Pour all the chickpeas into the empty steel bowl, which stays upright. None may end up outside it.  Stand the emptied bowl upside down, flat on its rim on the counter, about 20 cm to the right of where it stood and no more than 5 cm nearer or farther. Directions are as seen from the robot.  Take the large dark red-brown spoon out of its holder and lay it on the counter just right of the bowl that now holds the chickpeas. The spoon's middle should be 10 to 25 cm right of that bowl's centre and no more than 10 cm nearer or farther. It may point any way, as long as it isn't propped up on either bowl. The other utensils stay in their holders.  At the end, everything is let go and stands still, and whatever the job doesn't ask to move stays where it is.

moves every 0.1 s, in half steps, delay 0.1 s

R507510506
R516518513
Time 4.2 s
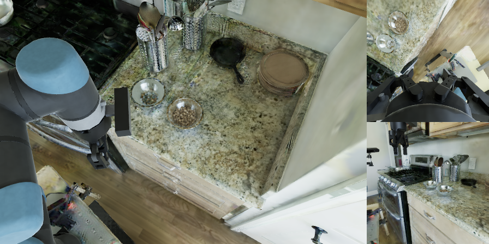C563 R455638303497600501514501401085

R535544529502502499492
R553568545504502500492
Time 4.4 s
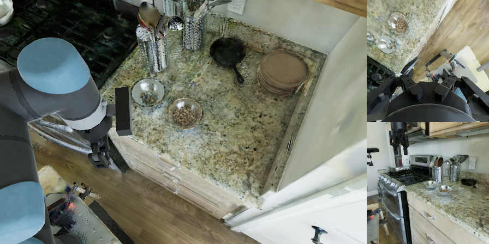C563 R456638303498600501514501401085

R577598566509504501483
R596622582515506500483
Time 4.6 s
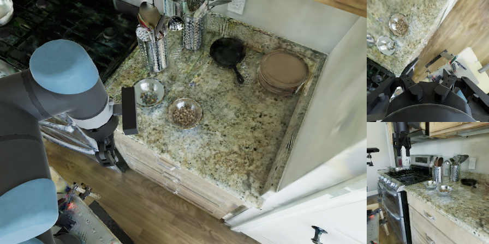C563 R459641305498600502513502401082

R607640594523510499480
R616650600530514501482
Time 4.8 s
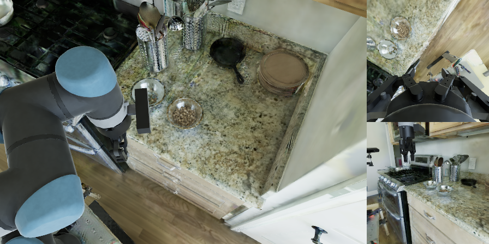C563 R465648310498600505512505401074

R620654604540520499480
R621656606549524499482
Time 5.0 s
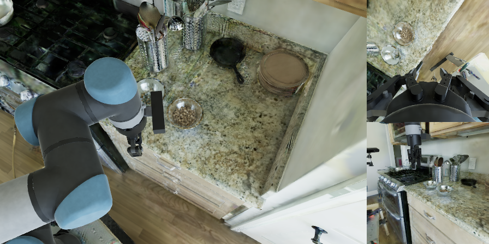C563 R472656316499599511510511401065

R621656606562528499480
R621656606570532497483
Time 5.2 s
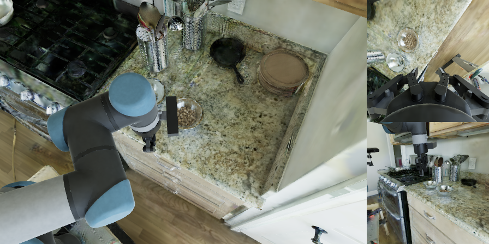C563 R479666323500598521505521402056

R611642597573534498484
R600630587573534498485
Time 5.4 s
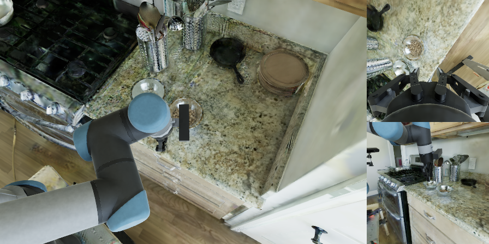C563 R487675330503594534499534406047

R577602568562528499490
R557578550549522499492
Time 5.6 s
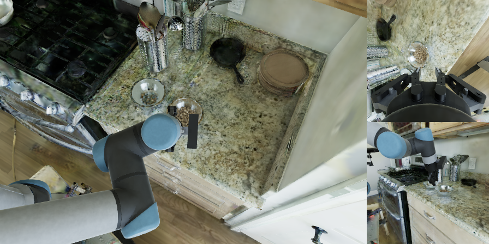C563 R494683336506588548493548413040

R534552531532514500500
R518532517520508501500
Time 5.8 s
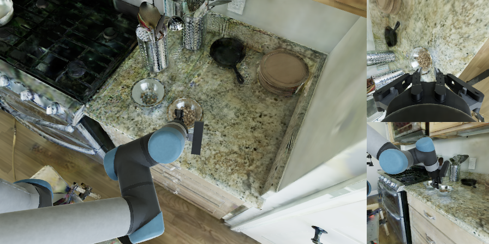C563 R498688339509581557489558419035

R507520508510504503500
R501512502
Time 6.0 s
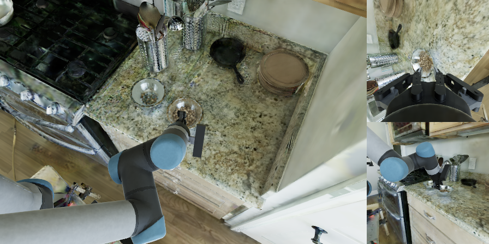C563 R500689341511578561488562422034

R498510501
R497508499
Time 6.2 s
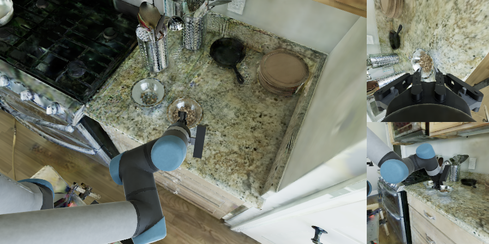C563 R500690341511578562487563423034

R497506499
R497504499
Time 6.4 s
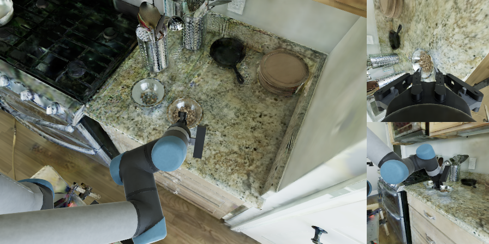C563 R500690341511578562487563423034

hold
hold
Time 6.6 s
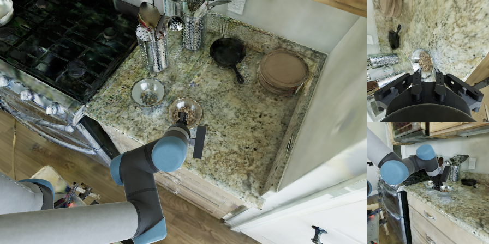C563 R500691341510578562487563423034

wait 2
R501510502
R500520504
R498542512
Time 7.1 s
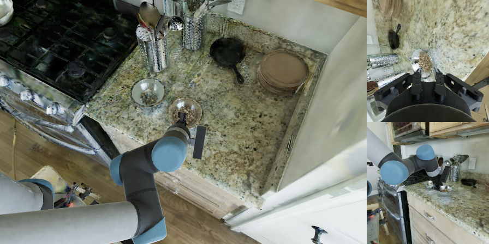C563 R500691341510578562486563423034

R497562519
R498568527499500498494
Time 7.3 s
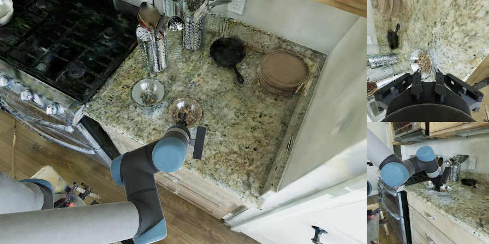C563 R500693341510578562486563423034

R499570530499500498494
R501556528499500498492
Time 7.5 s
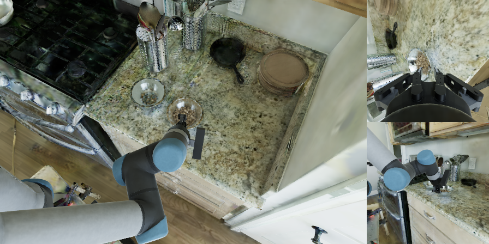C563 R500697343510578562486563423034

R502542525
R500528517500500500471
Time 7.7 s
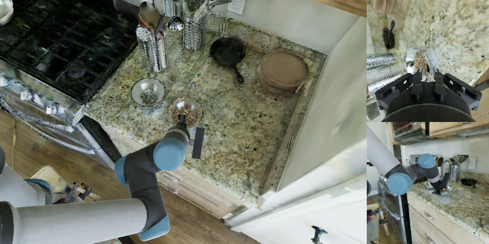C563 R500701344510578562486563423029

R501516513500500500472
R503508507502500499474
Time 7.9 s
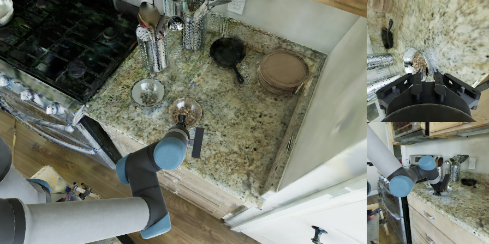C563 R499703345510578562486563423026

R502502506501500497474
R503500503501500497486
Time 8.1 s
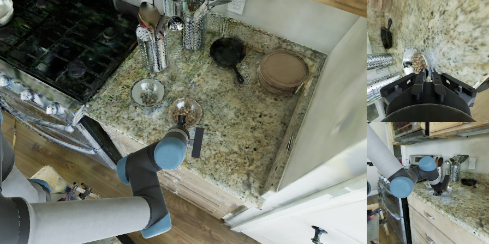C563 R499704346510578562486563423010

R503500503499500498493
R501500502500500500493
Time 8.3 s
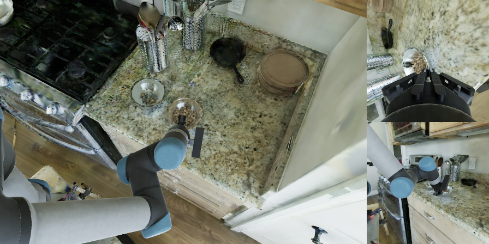C563 R500704346511578562486563424007

R501500502500500500493
R500492500
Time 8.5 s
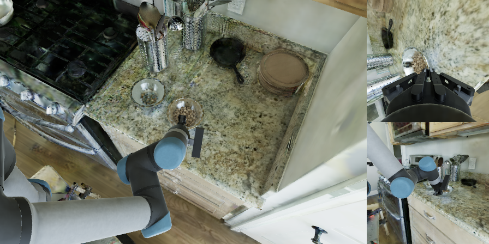C563 R500704346511578562487563424007

R500484500
R499464503
R500444504
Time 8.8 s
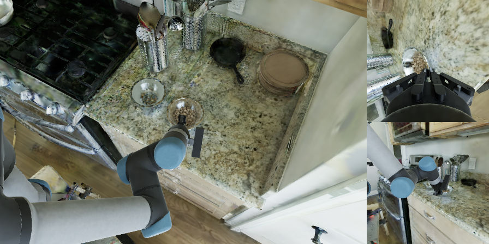C563 R500704346511578562486563424007

R496420521500496494493
R494402537500492489493
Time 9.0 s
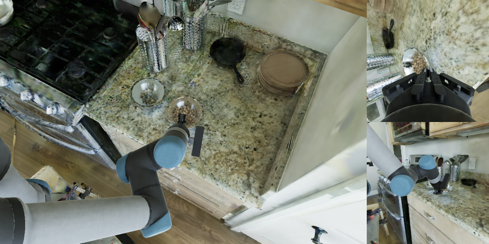C563 R499701346511578562486563424007

R487396564502482480493
R482396587503474471493
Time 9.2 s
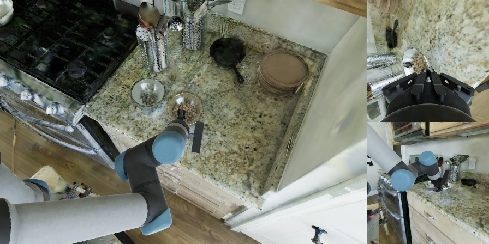C563 R499696348511578562488563423007

R476412605505464459493
R473426615506456450493
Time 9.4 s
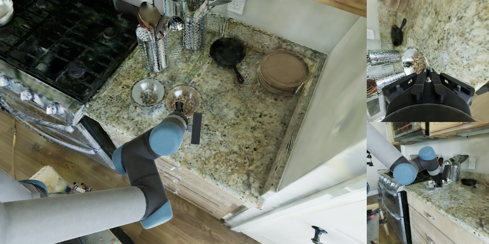C563 R498690353512577563495564423007

R472448617507450443493
R473466615508448441493
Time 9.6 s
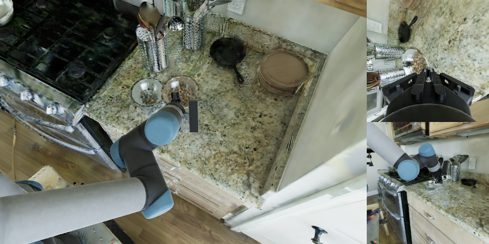C563 R497686360514575565508564424007

R477484602507450443493
R480494590507454448493
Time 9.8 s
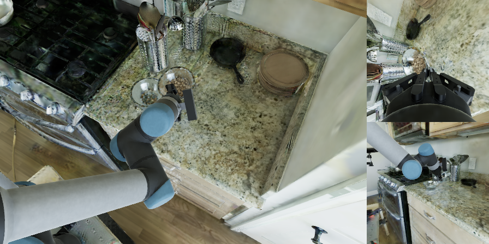C563 R495684367515572568524564427007

R485500569504462457493
R489502552504470466493
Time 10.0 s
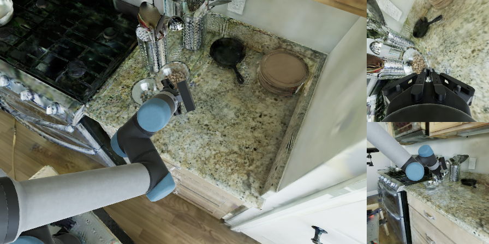C563 R494684372516569570538561431007

R492502533502480478493
R497500519501488487493
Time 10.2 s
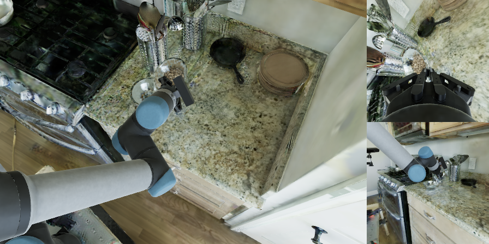C563 R493684376517568572547558434007

R498498512501494493493
R500496504
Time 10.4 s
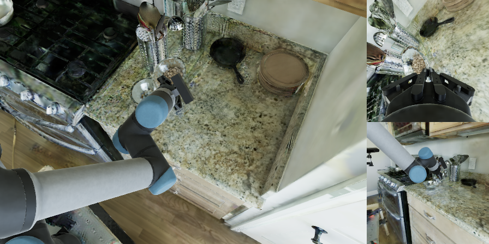C563 R492684377517567572551557435007

R502496504
R501496502
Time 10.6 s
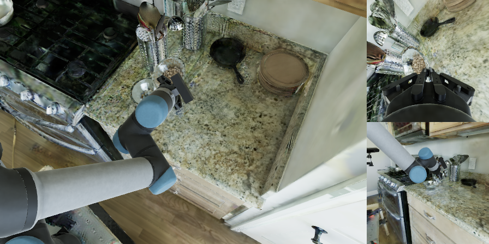C563 R492684377517567572552557436007

R501496502
hold
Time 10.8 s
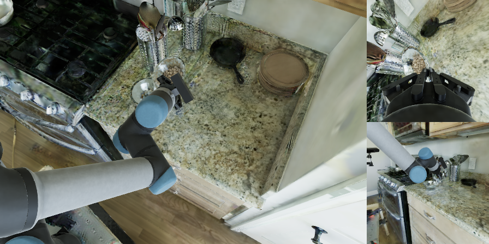C563 R492684377517567573552557436007

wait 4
R498500501501498497493
R497500503500496494493
R498500505500490485493
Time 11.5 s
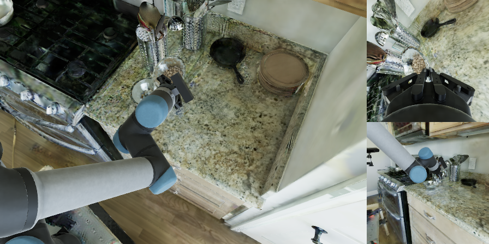C563 R492684378517566573553557436007

R497502508500484478493
R497502508501480470493
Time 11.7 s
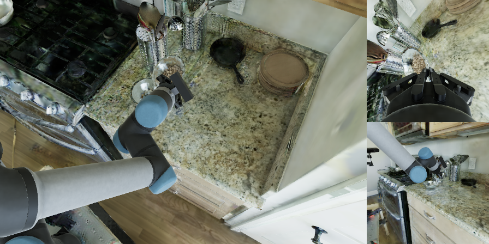C563 R492683378517566573555555438007

R499502507500476463493
R498502505501476461493
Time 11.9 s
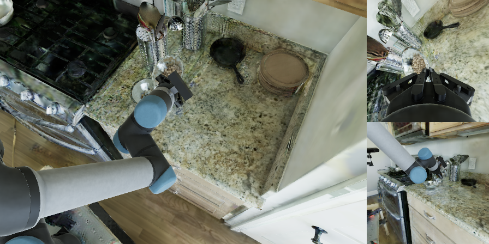C563 R492683379518564574561552440007

R497502503501476459493
R494502502499478461493
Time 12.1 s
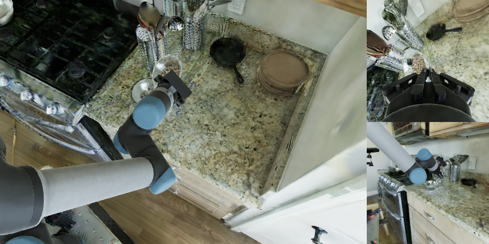C563 R492683379520562576568547443007

R494502500500480463493
R494502500499482466493
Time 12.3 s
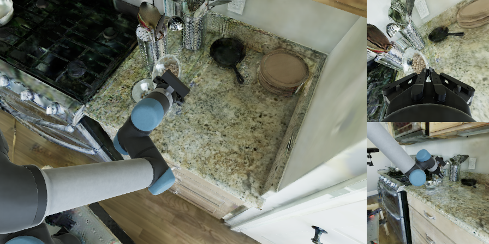C563 R492683379521560577574541447007

R493502499499482466493
R493502499497484467493
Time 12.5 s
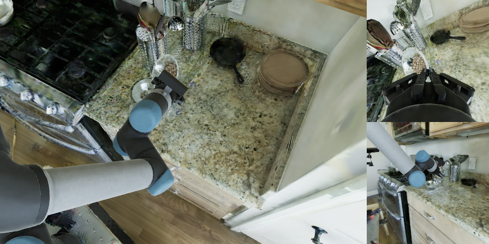C563 R492682380523559578579535450007

R491502499497484467493
R490500497497484467493
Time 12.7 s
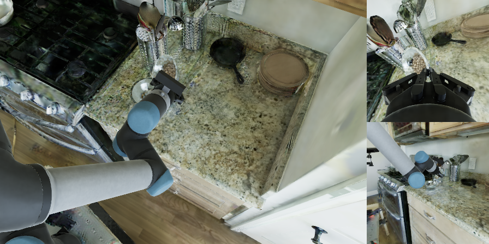C563 R492682380524557578583529453007

R488498498497486467493
R488496496497486467493
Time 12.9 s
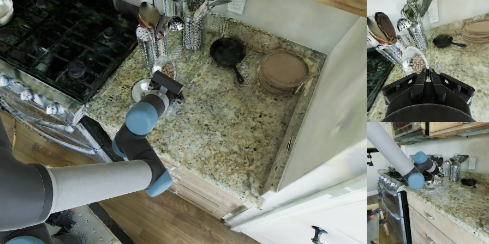C563 R491682380526556579587523456007

R488492496497486467493
R486490497496486465493
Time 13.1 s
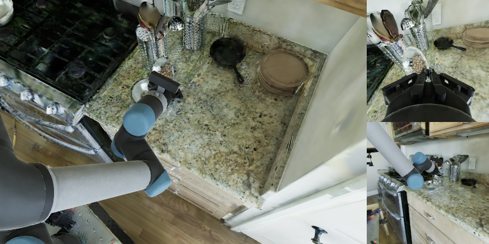C563 R490681380527554580590516459007

R483490496496486465493
R483488496495486465493
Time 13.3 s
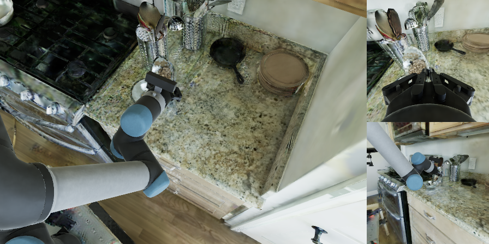C563 R490680380529552580592509461007

R481488495495488465493
R481488495495488465493
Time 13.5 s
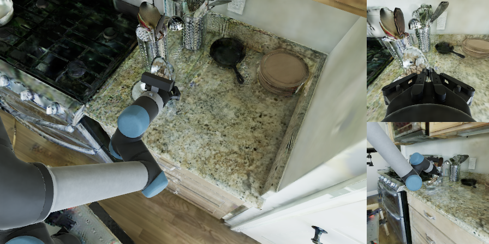C563 R489679379530551581593502464007

R479486496494488464493
R478484494496488463493
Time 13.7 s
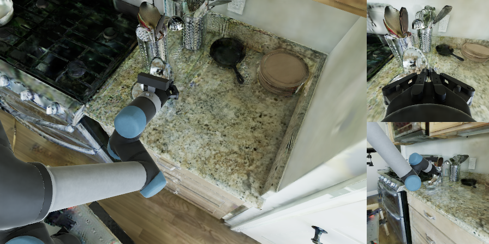C563 R488679379531549581594495467007

R476482495495488461493
R475480493494488459493
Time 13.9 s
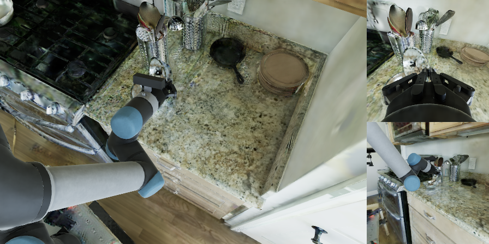C563 R486678379533548582594487469007

R474480493494488459493
R471478492492488458493
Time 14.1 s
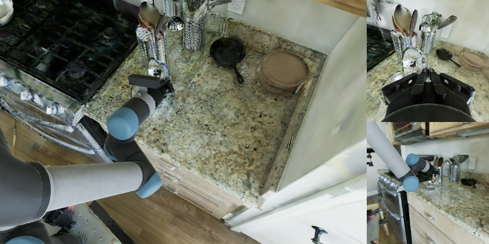C563 R485677379535546582594479472007

R469478493491488456493
R467478492489488453493
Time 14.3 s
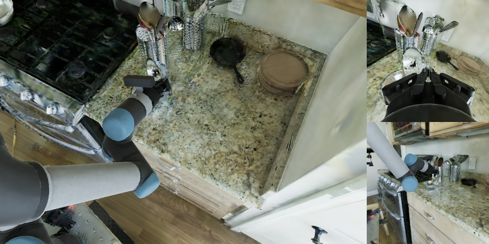C563 R483675379536544582592471475007

R467478492489488451493
R464478491489488446493
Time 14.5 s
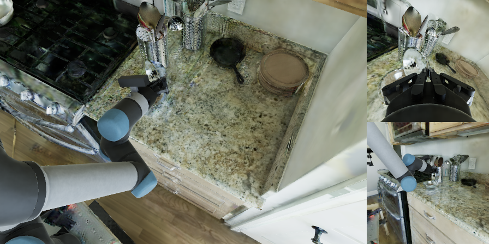C563 R482674378538542582590461478007

R461478490488488444493
R457478489487490441493
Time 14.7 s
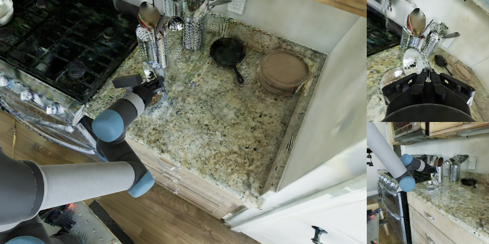C563 R479673378540539583585451481007

R452478489483490438493
R448480489480490430493
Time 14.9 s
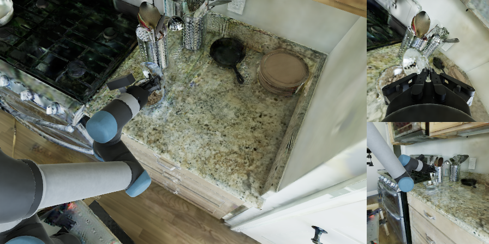C563 R477671378543536583579441485007

R445480488476490425493
R446482490476490425493
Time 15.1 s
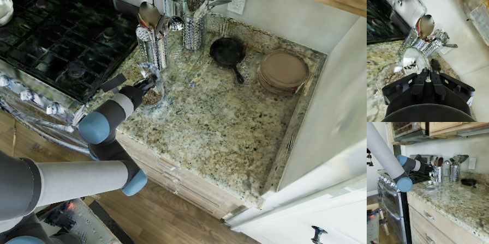C563 R474669377546533582570430489007

R448486489475492428493
R458490491479494442493
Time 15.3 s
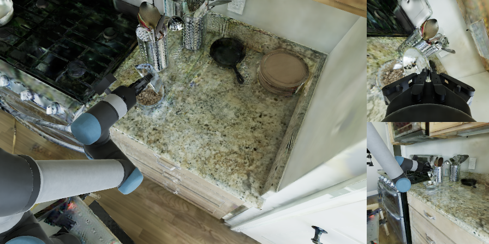C563 R471668377549529582558419494007

R467494492483496453493
R478498494487498469493
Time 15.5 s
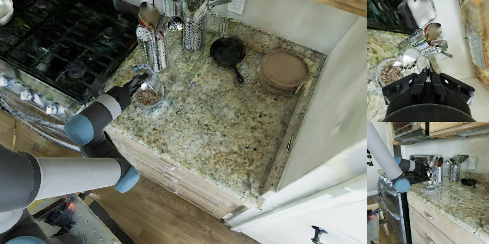C563 R468667376552526582546411499007

R487502495492500481493
R494504496496500491493
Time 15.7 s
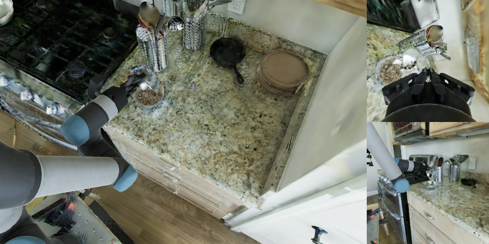C563 R466666376553524581539408501007

R497506497
R498506496
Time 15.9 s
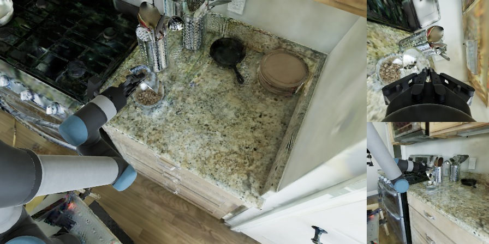C563 R466666376554523581537407502007

R498506496
R499506498
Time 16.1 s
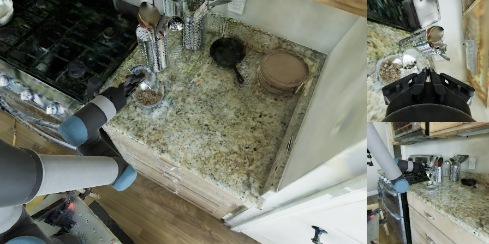C563 R466666376554523581536407502007

R499504498
hold
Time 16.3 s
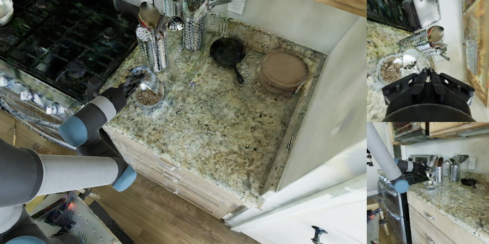C563 R466667376554523581536407502007

hold
hold
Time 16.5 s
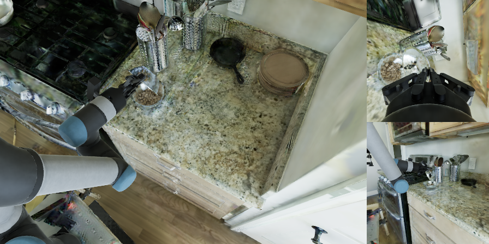C563 R466667376554523581537407503007

hold
R512498493499502498493
R524496486
R560494467499508492493
R589490449497510488493
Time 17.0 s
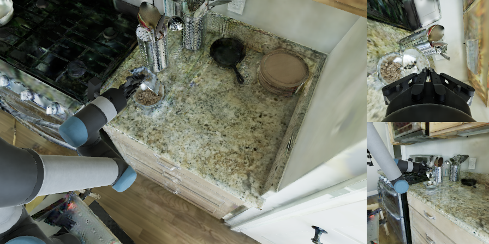C563 R467667375554523581536407503007

R628488426498516484493
R657490408496518480493
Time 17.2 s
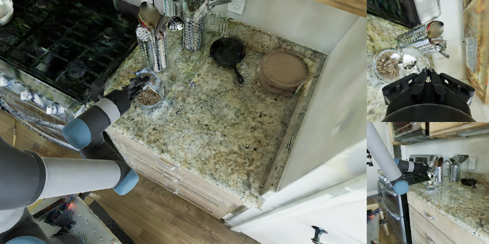C563 R471667372556523579534406502007

R678496395497520477493
R689502386497522476493
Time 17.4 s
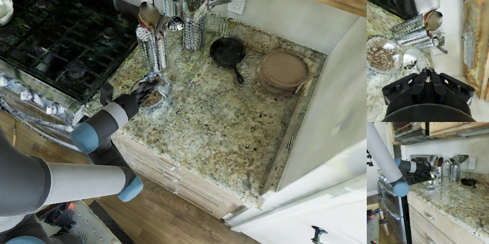C563 R480666367560521577531405502007

R695512384496524474493
R698520381496524474493
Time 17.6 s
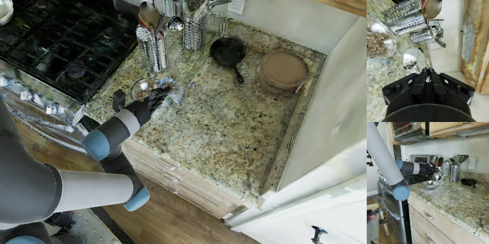C563 R491666361565518574526404501007

R698530381496524474493
R698538381496524474493
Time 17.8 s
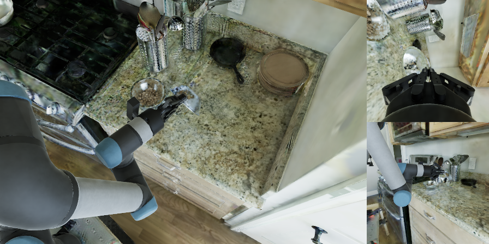C563 R503668354569516571521402501007

R695548384496522474493
R691556386496522474493
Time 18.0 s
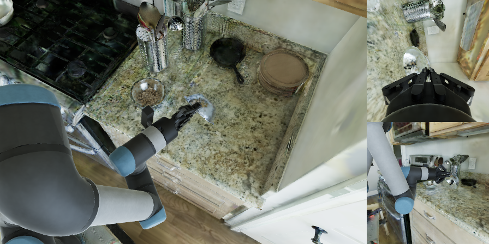C563 R515670347573512567516401501007

R670562398495520476493
R649566409496518480493
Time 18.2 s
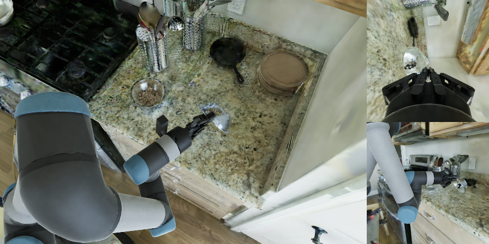C563 R526673340577509563511401501007

R612562431496514484493
R579558451498510490493
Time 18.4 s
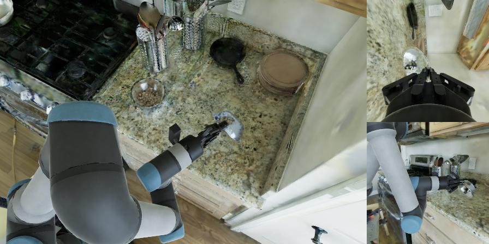C563 R536677335580506560507400501007

R550544469499506492493
R529534482
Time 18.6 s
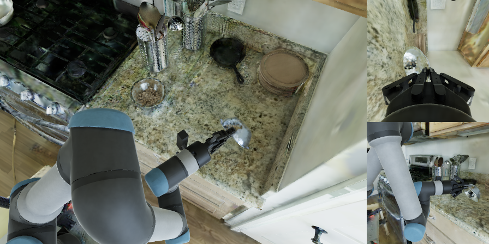C563 R541681331581505558505400502007

R515522490
R509512494
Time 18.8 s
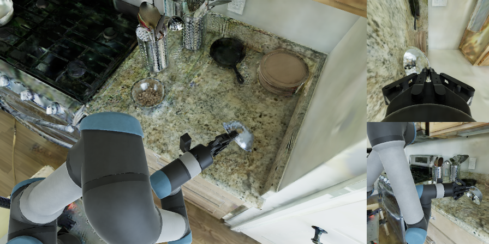C563 R543683330582504557504400502007

R503506497495500504514
R498502496492500512513
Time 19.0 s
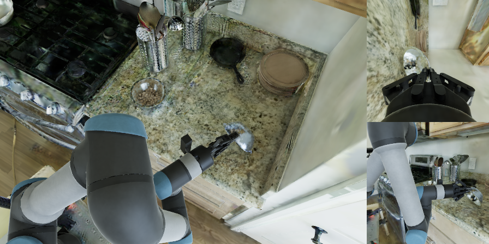C563 R543684330582504557503400502007

R496502495482500525529
R491502493476500536529
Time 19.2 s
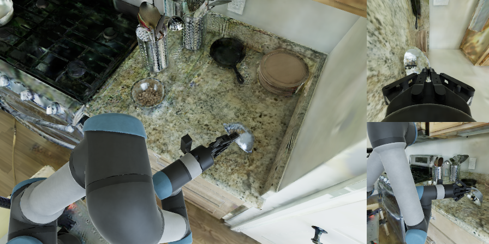C563 R543684330582506557505400503010

R491506493469500545536
R488508492465500551529
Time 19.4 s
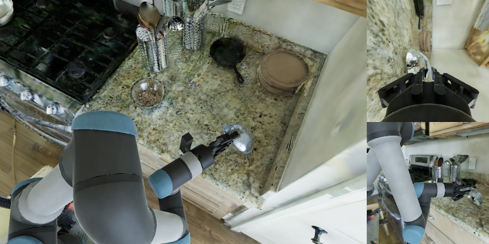C563 R543685329581514557512401508025

R488516492462498554530
R486520493460498555525
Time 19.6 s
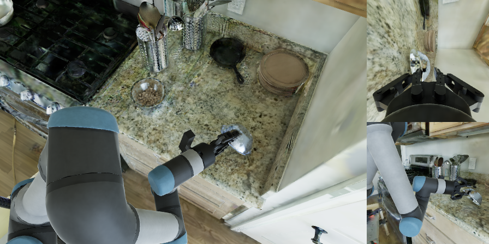C563 R543686329579527555522404515041

R480528489461498553525
R474532485464498549521
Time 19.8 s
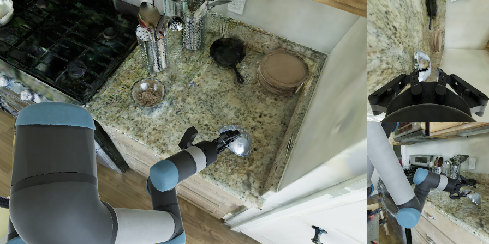C563 R542687329575540553534409523053

R468540480469500541518
R465546478475500534515
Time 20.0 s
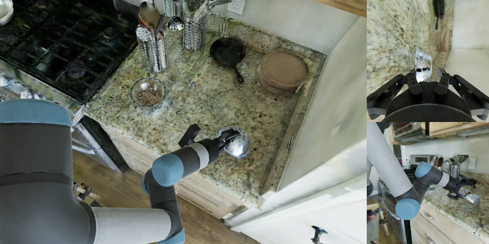C563 R541689328570552549543415530064

R465554478480500525510
R468560479486500519508
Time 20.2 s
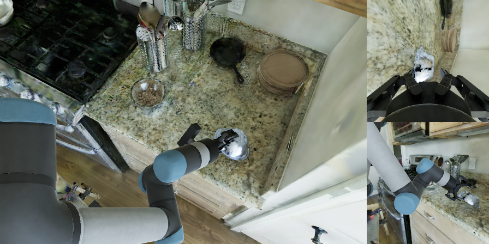C563 R539692326565560546549420534072

R467554477489500515506
R463548474491500510500
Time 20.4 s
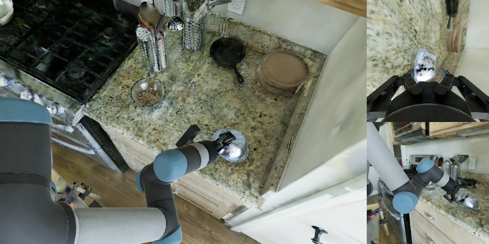C563 R537696325562565544553424537076

R457536470494500507500
R451524464
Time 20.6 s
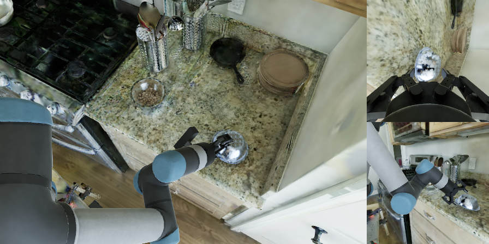C563 R535699324561567543555426538079

R457512468
R463504472
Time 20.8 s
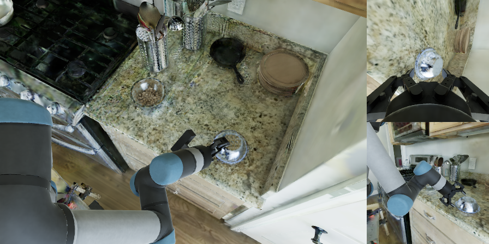C563 R532701322560568542556427539080

R475498480
R486496486
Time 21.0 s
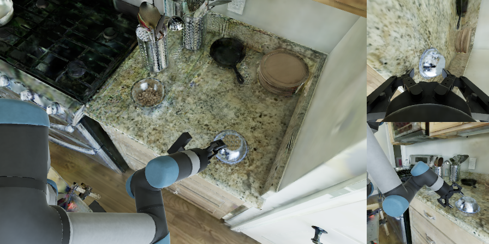C563 R529702320560569542556427539080

R493494492
R498494496
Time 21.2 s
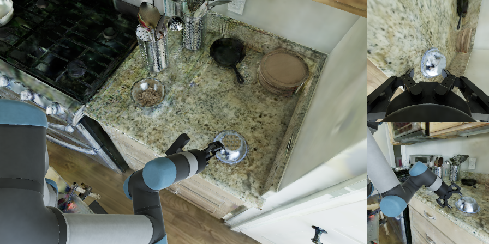C563 R528702319560569542556427539080

R499494498
R502494499
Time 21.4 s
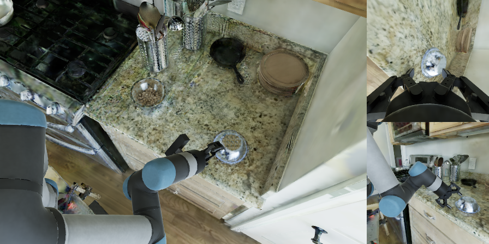C563 R528702319560569542556427539080

R502496499
hold
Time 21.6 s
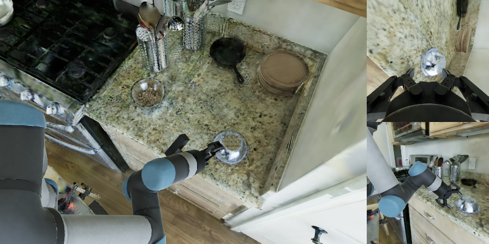C563 R528701319560568542556427539080

hold
hold
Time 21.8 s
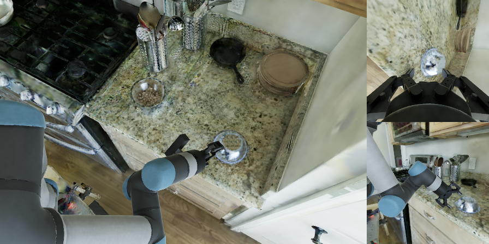C563 R528701319560568542556427539080

hold
R497490499
R495480498
R484454504504502505500
R474432511507502508500
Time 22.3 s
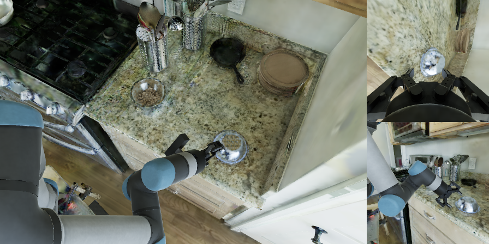C563 R528700319560568542556427539080

R454414540516508519495
R436402571525512529495
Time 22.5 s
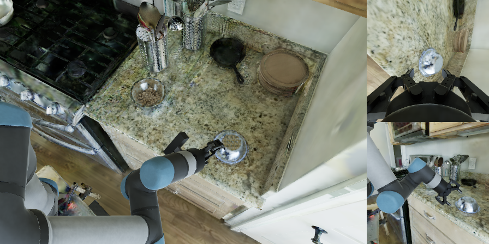C563 R527696319560568542557427538080

R419402613534520542489
R407404648544524551489
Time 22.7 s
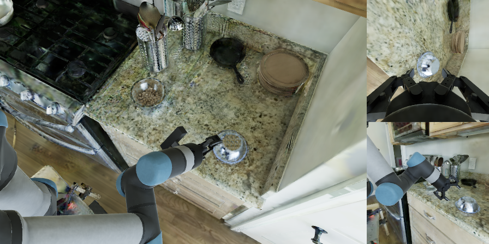C563 R523691323557569544561428533078

R400406673549528558487
R394408686553530562488
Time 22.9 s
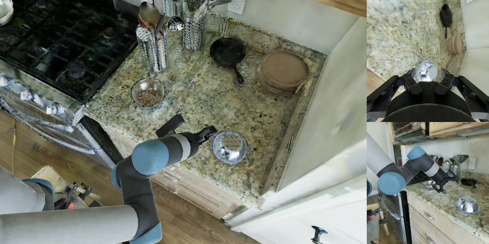C563 R518685331552571548570432524073

R391410693554530564486
R390410698557530565488
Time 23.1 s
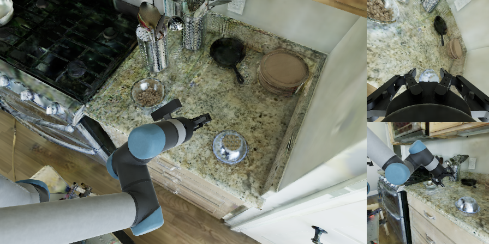C563 R512679342546571553579440512067

R389410699557532565487
R389410700557532565488
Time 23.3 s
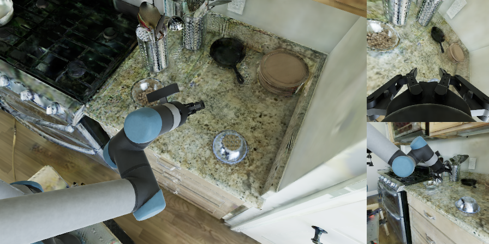C563 R506674353540571558587450501061

R389412700558532567487
R389414700556530568489
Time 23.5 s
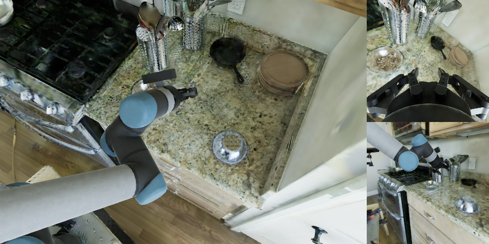C563 R500668365535568564592463489055

R389416700556530568487
R391416700556530568488
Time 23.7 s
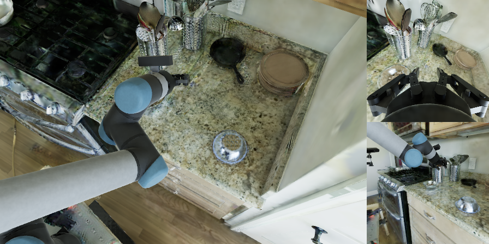C563 R493663377531564570595478479049

R397420689553528562489
R405426675549526558490
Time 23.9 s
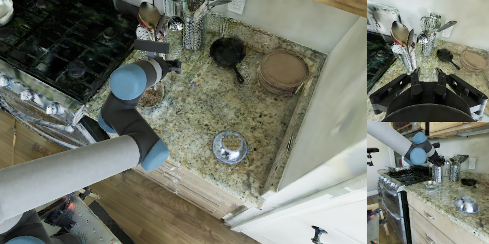C563 R487658389527560576596494471044

R424442641540522546492
R439456609530516537494
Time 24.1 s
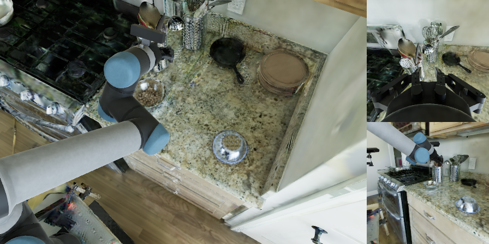C563 R481653400524554580594509466038

R460472572519510525500
R475486545510506515500
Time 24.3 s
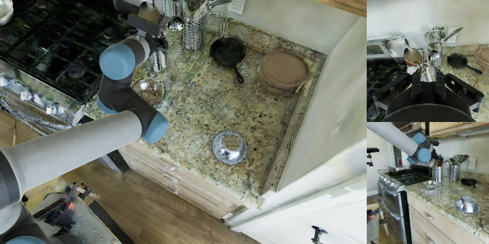C563 R477650407523550583591519464035

R486494525506504509500
R493500514
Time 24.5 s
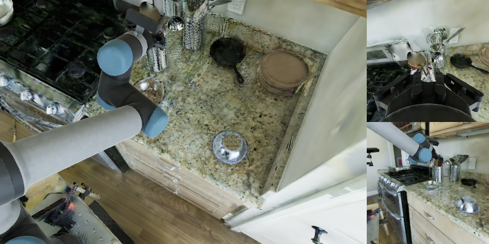C563 R475648410522549584590523463034

R497502508
R498504505
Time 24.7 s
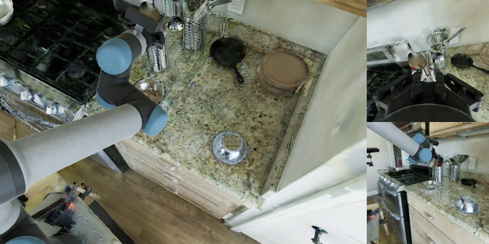C563 R475648411522548585589524463034

R499504503
R501504502
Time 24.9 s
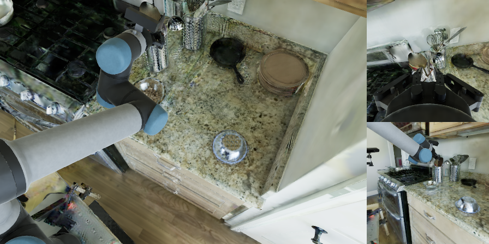C563 R475648411522548585589525462034

hold
hold
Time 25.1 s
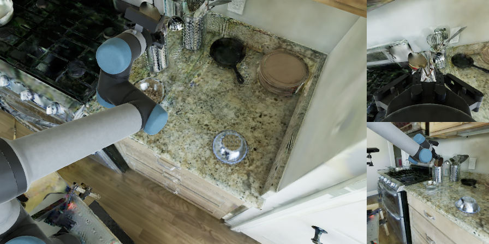C563 R475648411522548585589525462034

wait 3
R504502505
R508504510500496500500
R516514528
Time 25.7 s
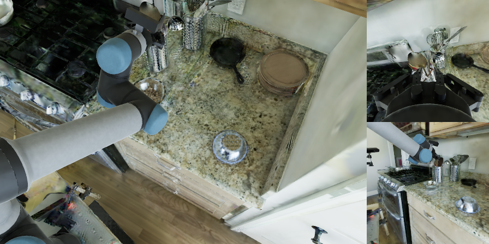C563 R475648411522549585589525462034

R523524545500494500500
R523532557500494500494
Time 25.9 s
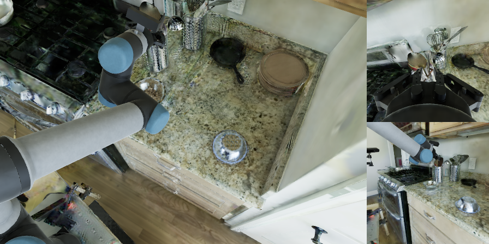C563 R476649413522548585590525463034

R523538566500496500494
R516532556500498500491
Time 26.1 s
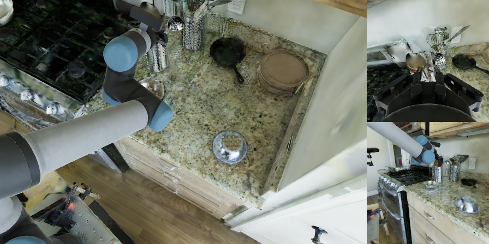C563 R477651416521549585590525464034

R512526545500498500491
R506516530500500500470
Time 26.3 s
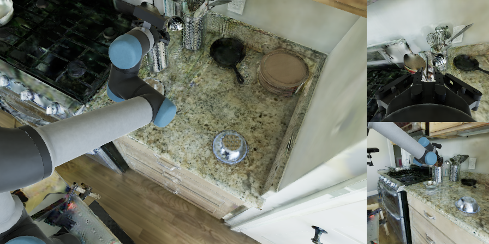C563 R478653420520549585590525465029

R503510518500500500472
R502506510500500500474
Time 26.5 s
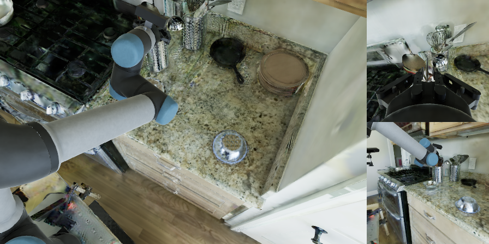C563 R479654422520549585590525465026

R500502506500500500475
R499502503500500500487
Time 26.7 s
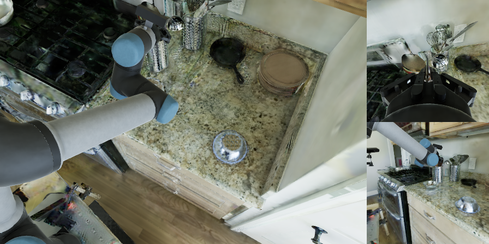C563 R479654422520549585590525465010

R499502503500500500493
R500502500500500500493
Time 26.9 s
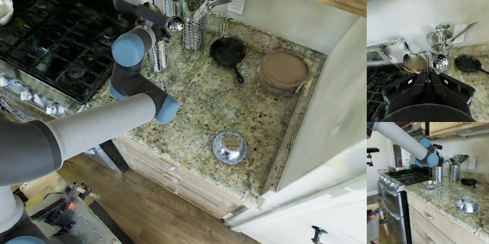C563 R479654423520548585590525465007

R500502500500500500493
R501494497
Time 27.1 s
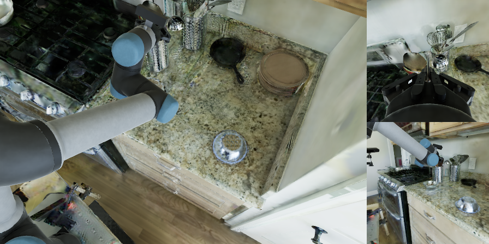C563 R479654423520548585590525465007

R505488496
R513464488
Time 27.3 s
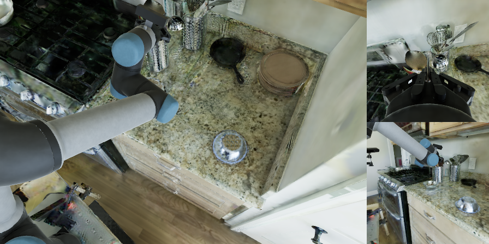C563 R479654423520548585590525465007

R518440480
R528400469
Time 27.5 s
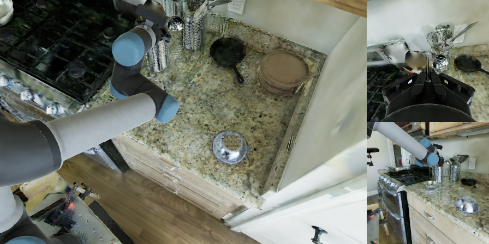C563 R480654422520549585590525465007

R537370459
R545342451
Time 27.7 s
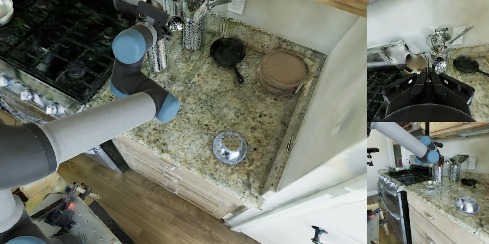C563 R481649421520549585590525465007

R549324446
R552314442
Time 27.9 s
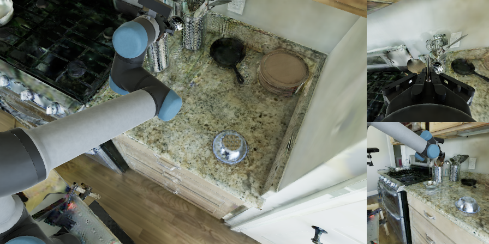C563 R484641418520549585590525464007

R553308440
R561318432
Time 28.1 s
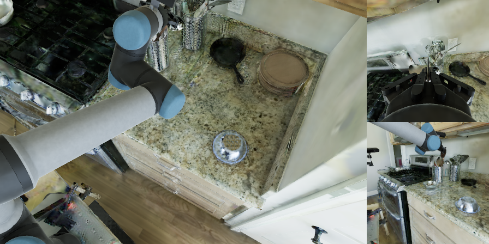C563 R487631415520549585590525464007

R569330425503500501493
R576370404506508509493
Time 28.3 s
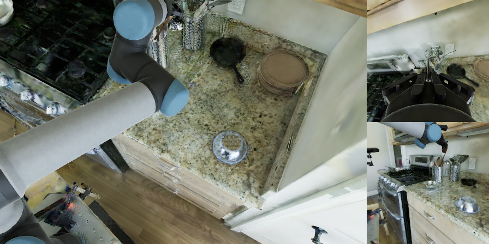C563 R491620412520549585590525464007

R583408386510514515493
R580466362517528530493
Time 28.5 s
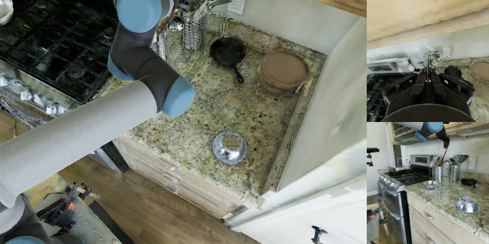C563 R495612407520549585589526464007

R576512342524540542493
R562560328528552553493
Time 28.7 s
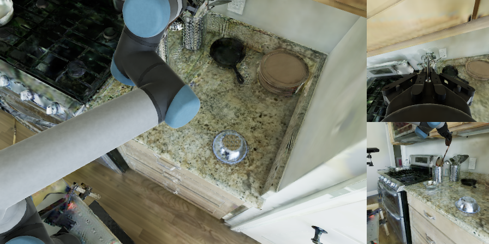C563 R500609399522547585586532460007

R550592320532560563493
R536620323534564568493
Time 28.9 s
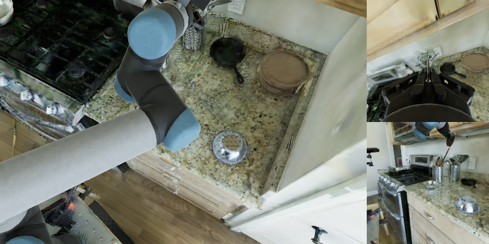C563 R505612389525545585578543454007

R524638326537566569493
R514656337537566569493
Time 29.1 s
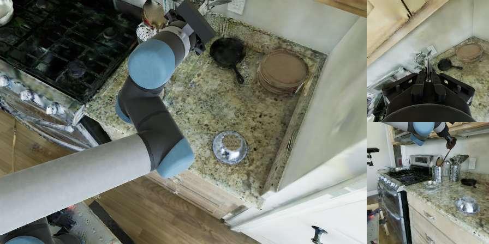C563 R508619379531544585564556448007

R506666344537566569493
R496678357536564567493
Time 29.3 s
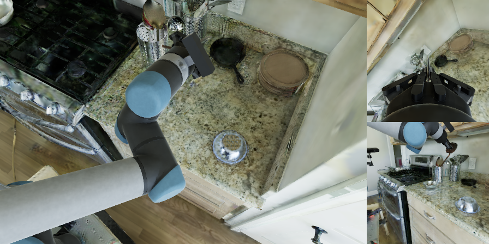C563 R509629369536542583547569445007

R490684364535562566493
R482692376532560563493
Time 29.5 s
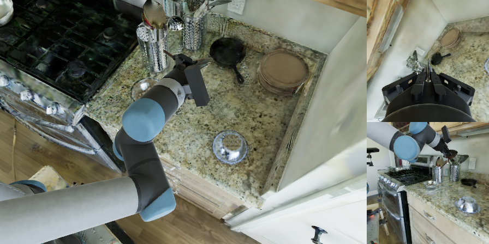C563 R509639360541542581529578445007

R479698384532560563493
R472704393530558559493
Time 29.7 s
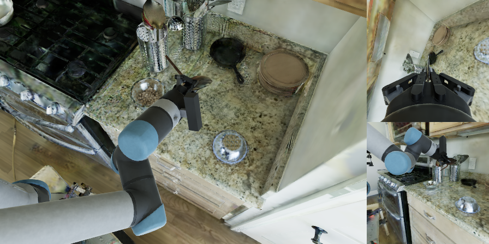C563 R509651353545542579511585448007

R468708401530556559493
R464706411528552553493
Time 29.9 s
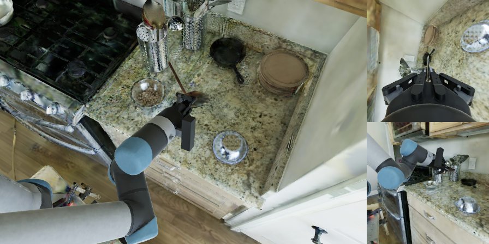C563 R508663346549543575494588453007

R462702418526548552493
R465682434522540543493
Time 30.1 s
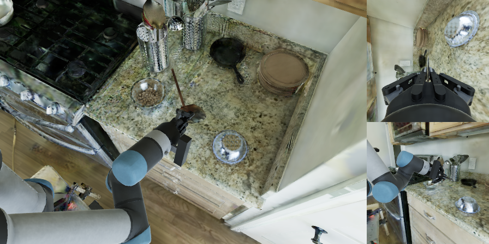C563 R506676341553545572479589460007

R470662447516534534493
R477628464512524523493
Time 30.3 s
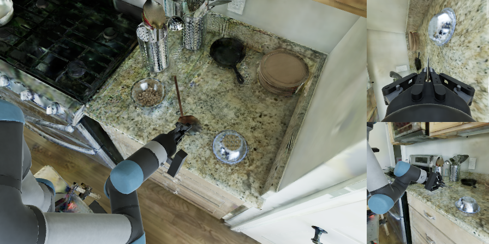C563 R504688337554547570467588467007

R484600476508516514493
R490568485504508509493
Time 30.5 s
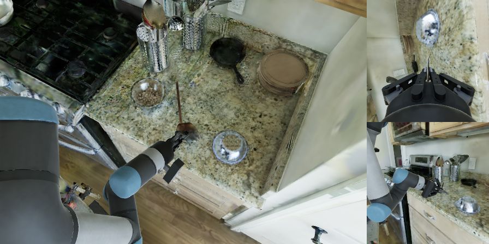C563 R502696335556548568460587472007

R494546491502504504493
R498528494
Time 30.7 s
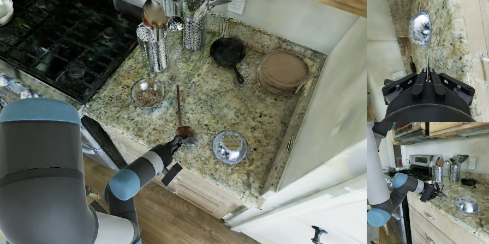C563 R502701334556548567457587473007

R498516496
R498508496
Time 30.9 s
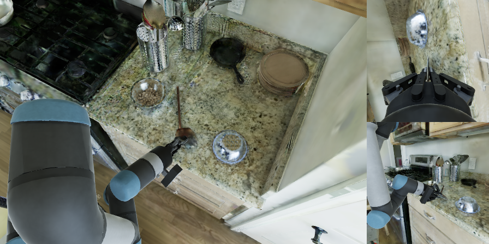C563 R501703333556549567457586474007

hold
hold
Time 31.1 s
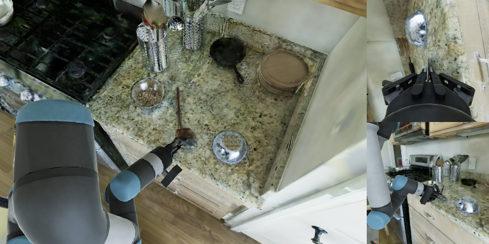C563 R501704333556549567457586474007

hold
hold
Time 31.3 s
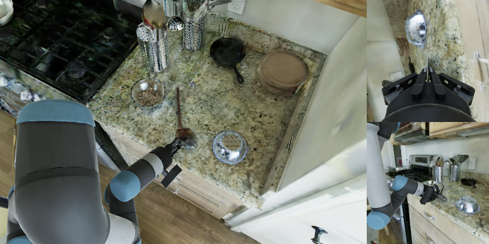C563 R501704333556549567457586474007

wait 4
R502498504496498502514
R503500503493498503500
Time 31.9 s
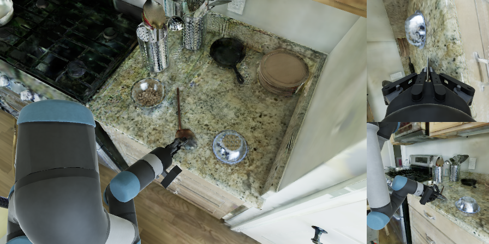C563 R501704333556549567457586474007

R507500506483496507516
R507502508474494511516
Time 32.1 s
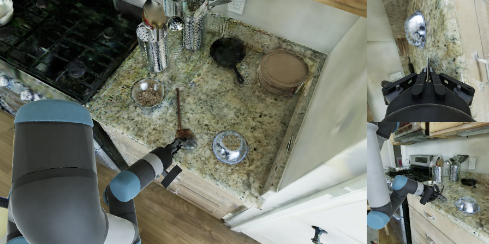C563 R501704333556550566456586472010

R502498504470494512526
R494496496469494513518
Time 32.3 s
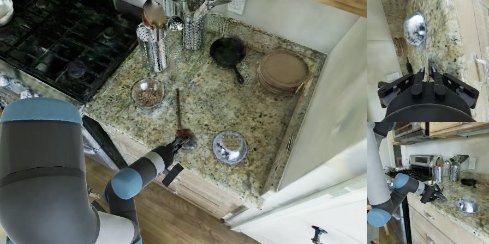C563 R502704333554554565455583468022

R476480477476494510529
R458468461483496507528
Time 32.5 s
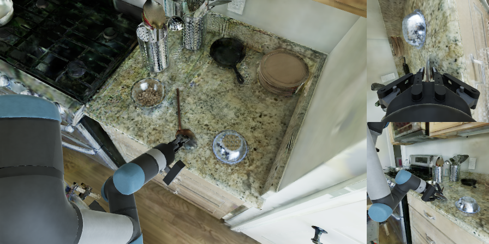C563 R502704333552560561453580462029

R443436445491498504520
R431410435494498502515
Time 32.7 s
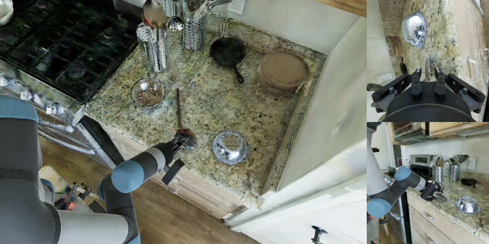C563 R500703331550563559452577458044

R437408439498500501506
R444412447
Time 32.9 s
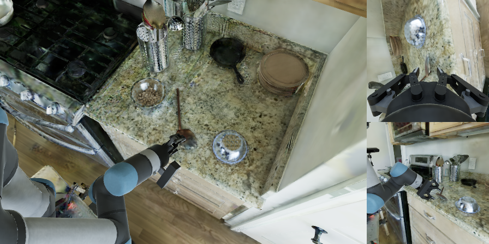C563 R496698327549564559452576457052

R460438465
R474460478
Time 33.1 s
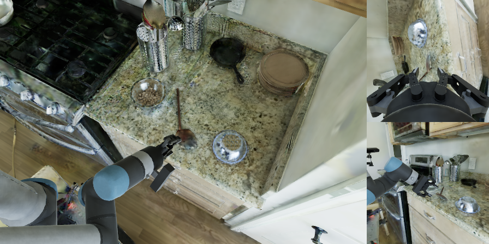C563 R492692324549564559452576457054

R485478489
R491490495
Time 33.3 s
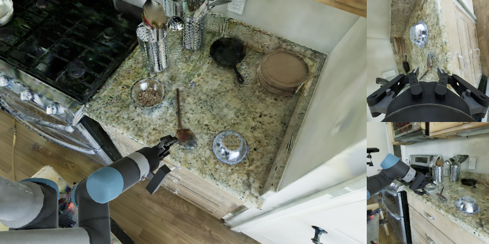C563 R491689322550564559452576457054

R497496499
R498498501
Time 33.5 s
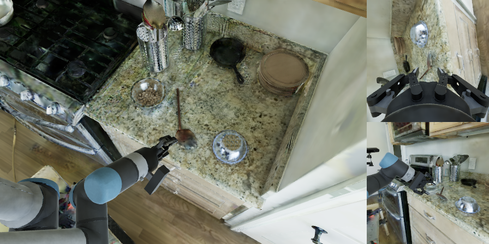C563 R490689322550564559452576457054

hold
hold
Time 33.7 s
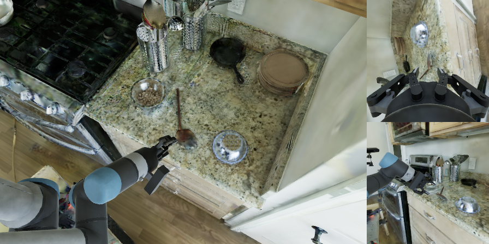C563 R490688322550564559452576457054

hold
hold
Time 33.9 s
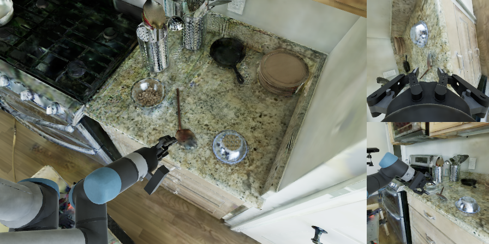C563 R490688322550564559452576457054

hold
hold
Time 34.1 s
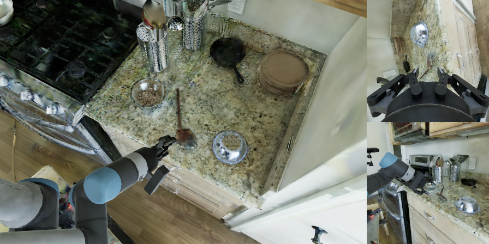C563 R490688322550564559452576457054

hold
hold
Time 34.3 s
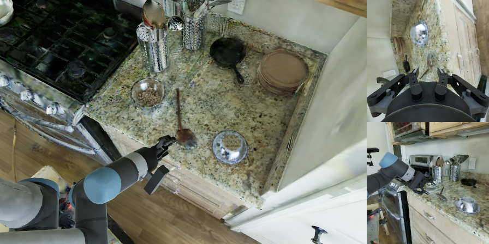C563 R490688322549564559452576457054

hold
hold
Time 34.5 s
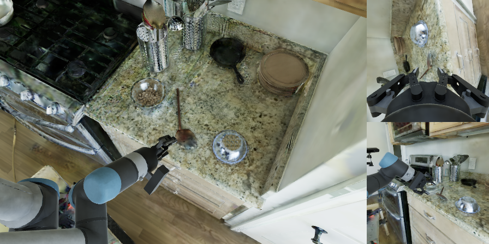C563 R490688322549564559452576457054

hold
hold
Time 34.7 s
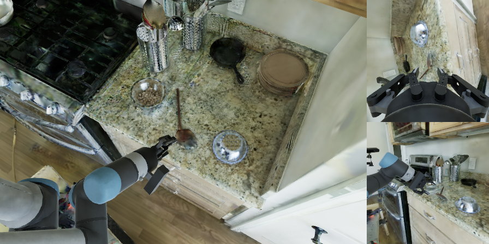C563 R490688322549564559452576457054

hold
hold
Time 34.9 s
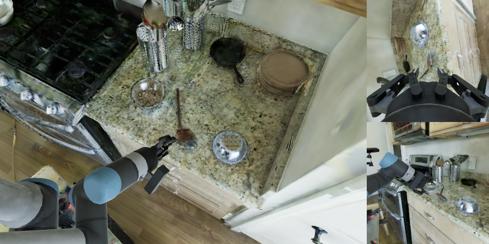C563 R490688322549564559452576457054

done
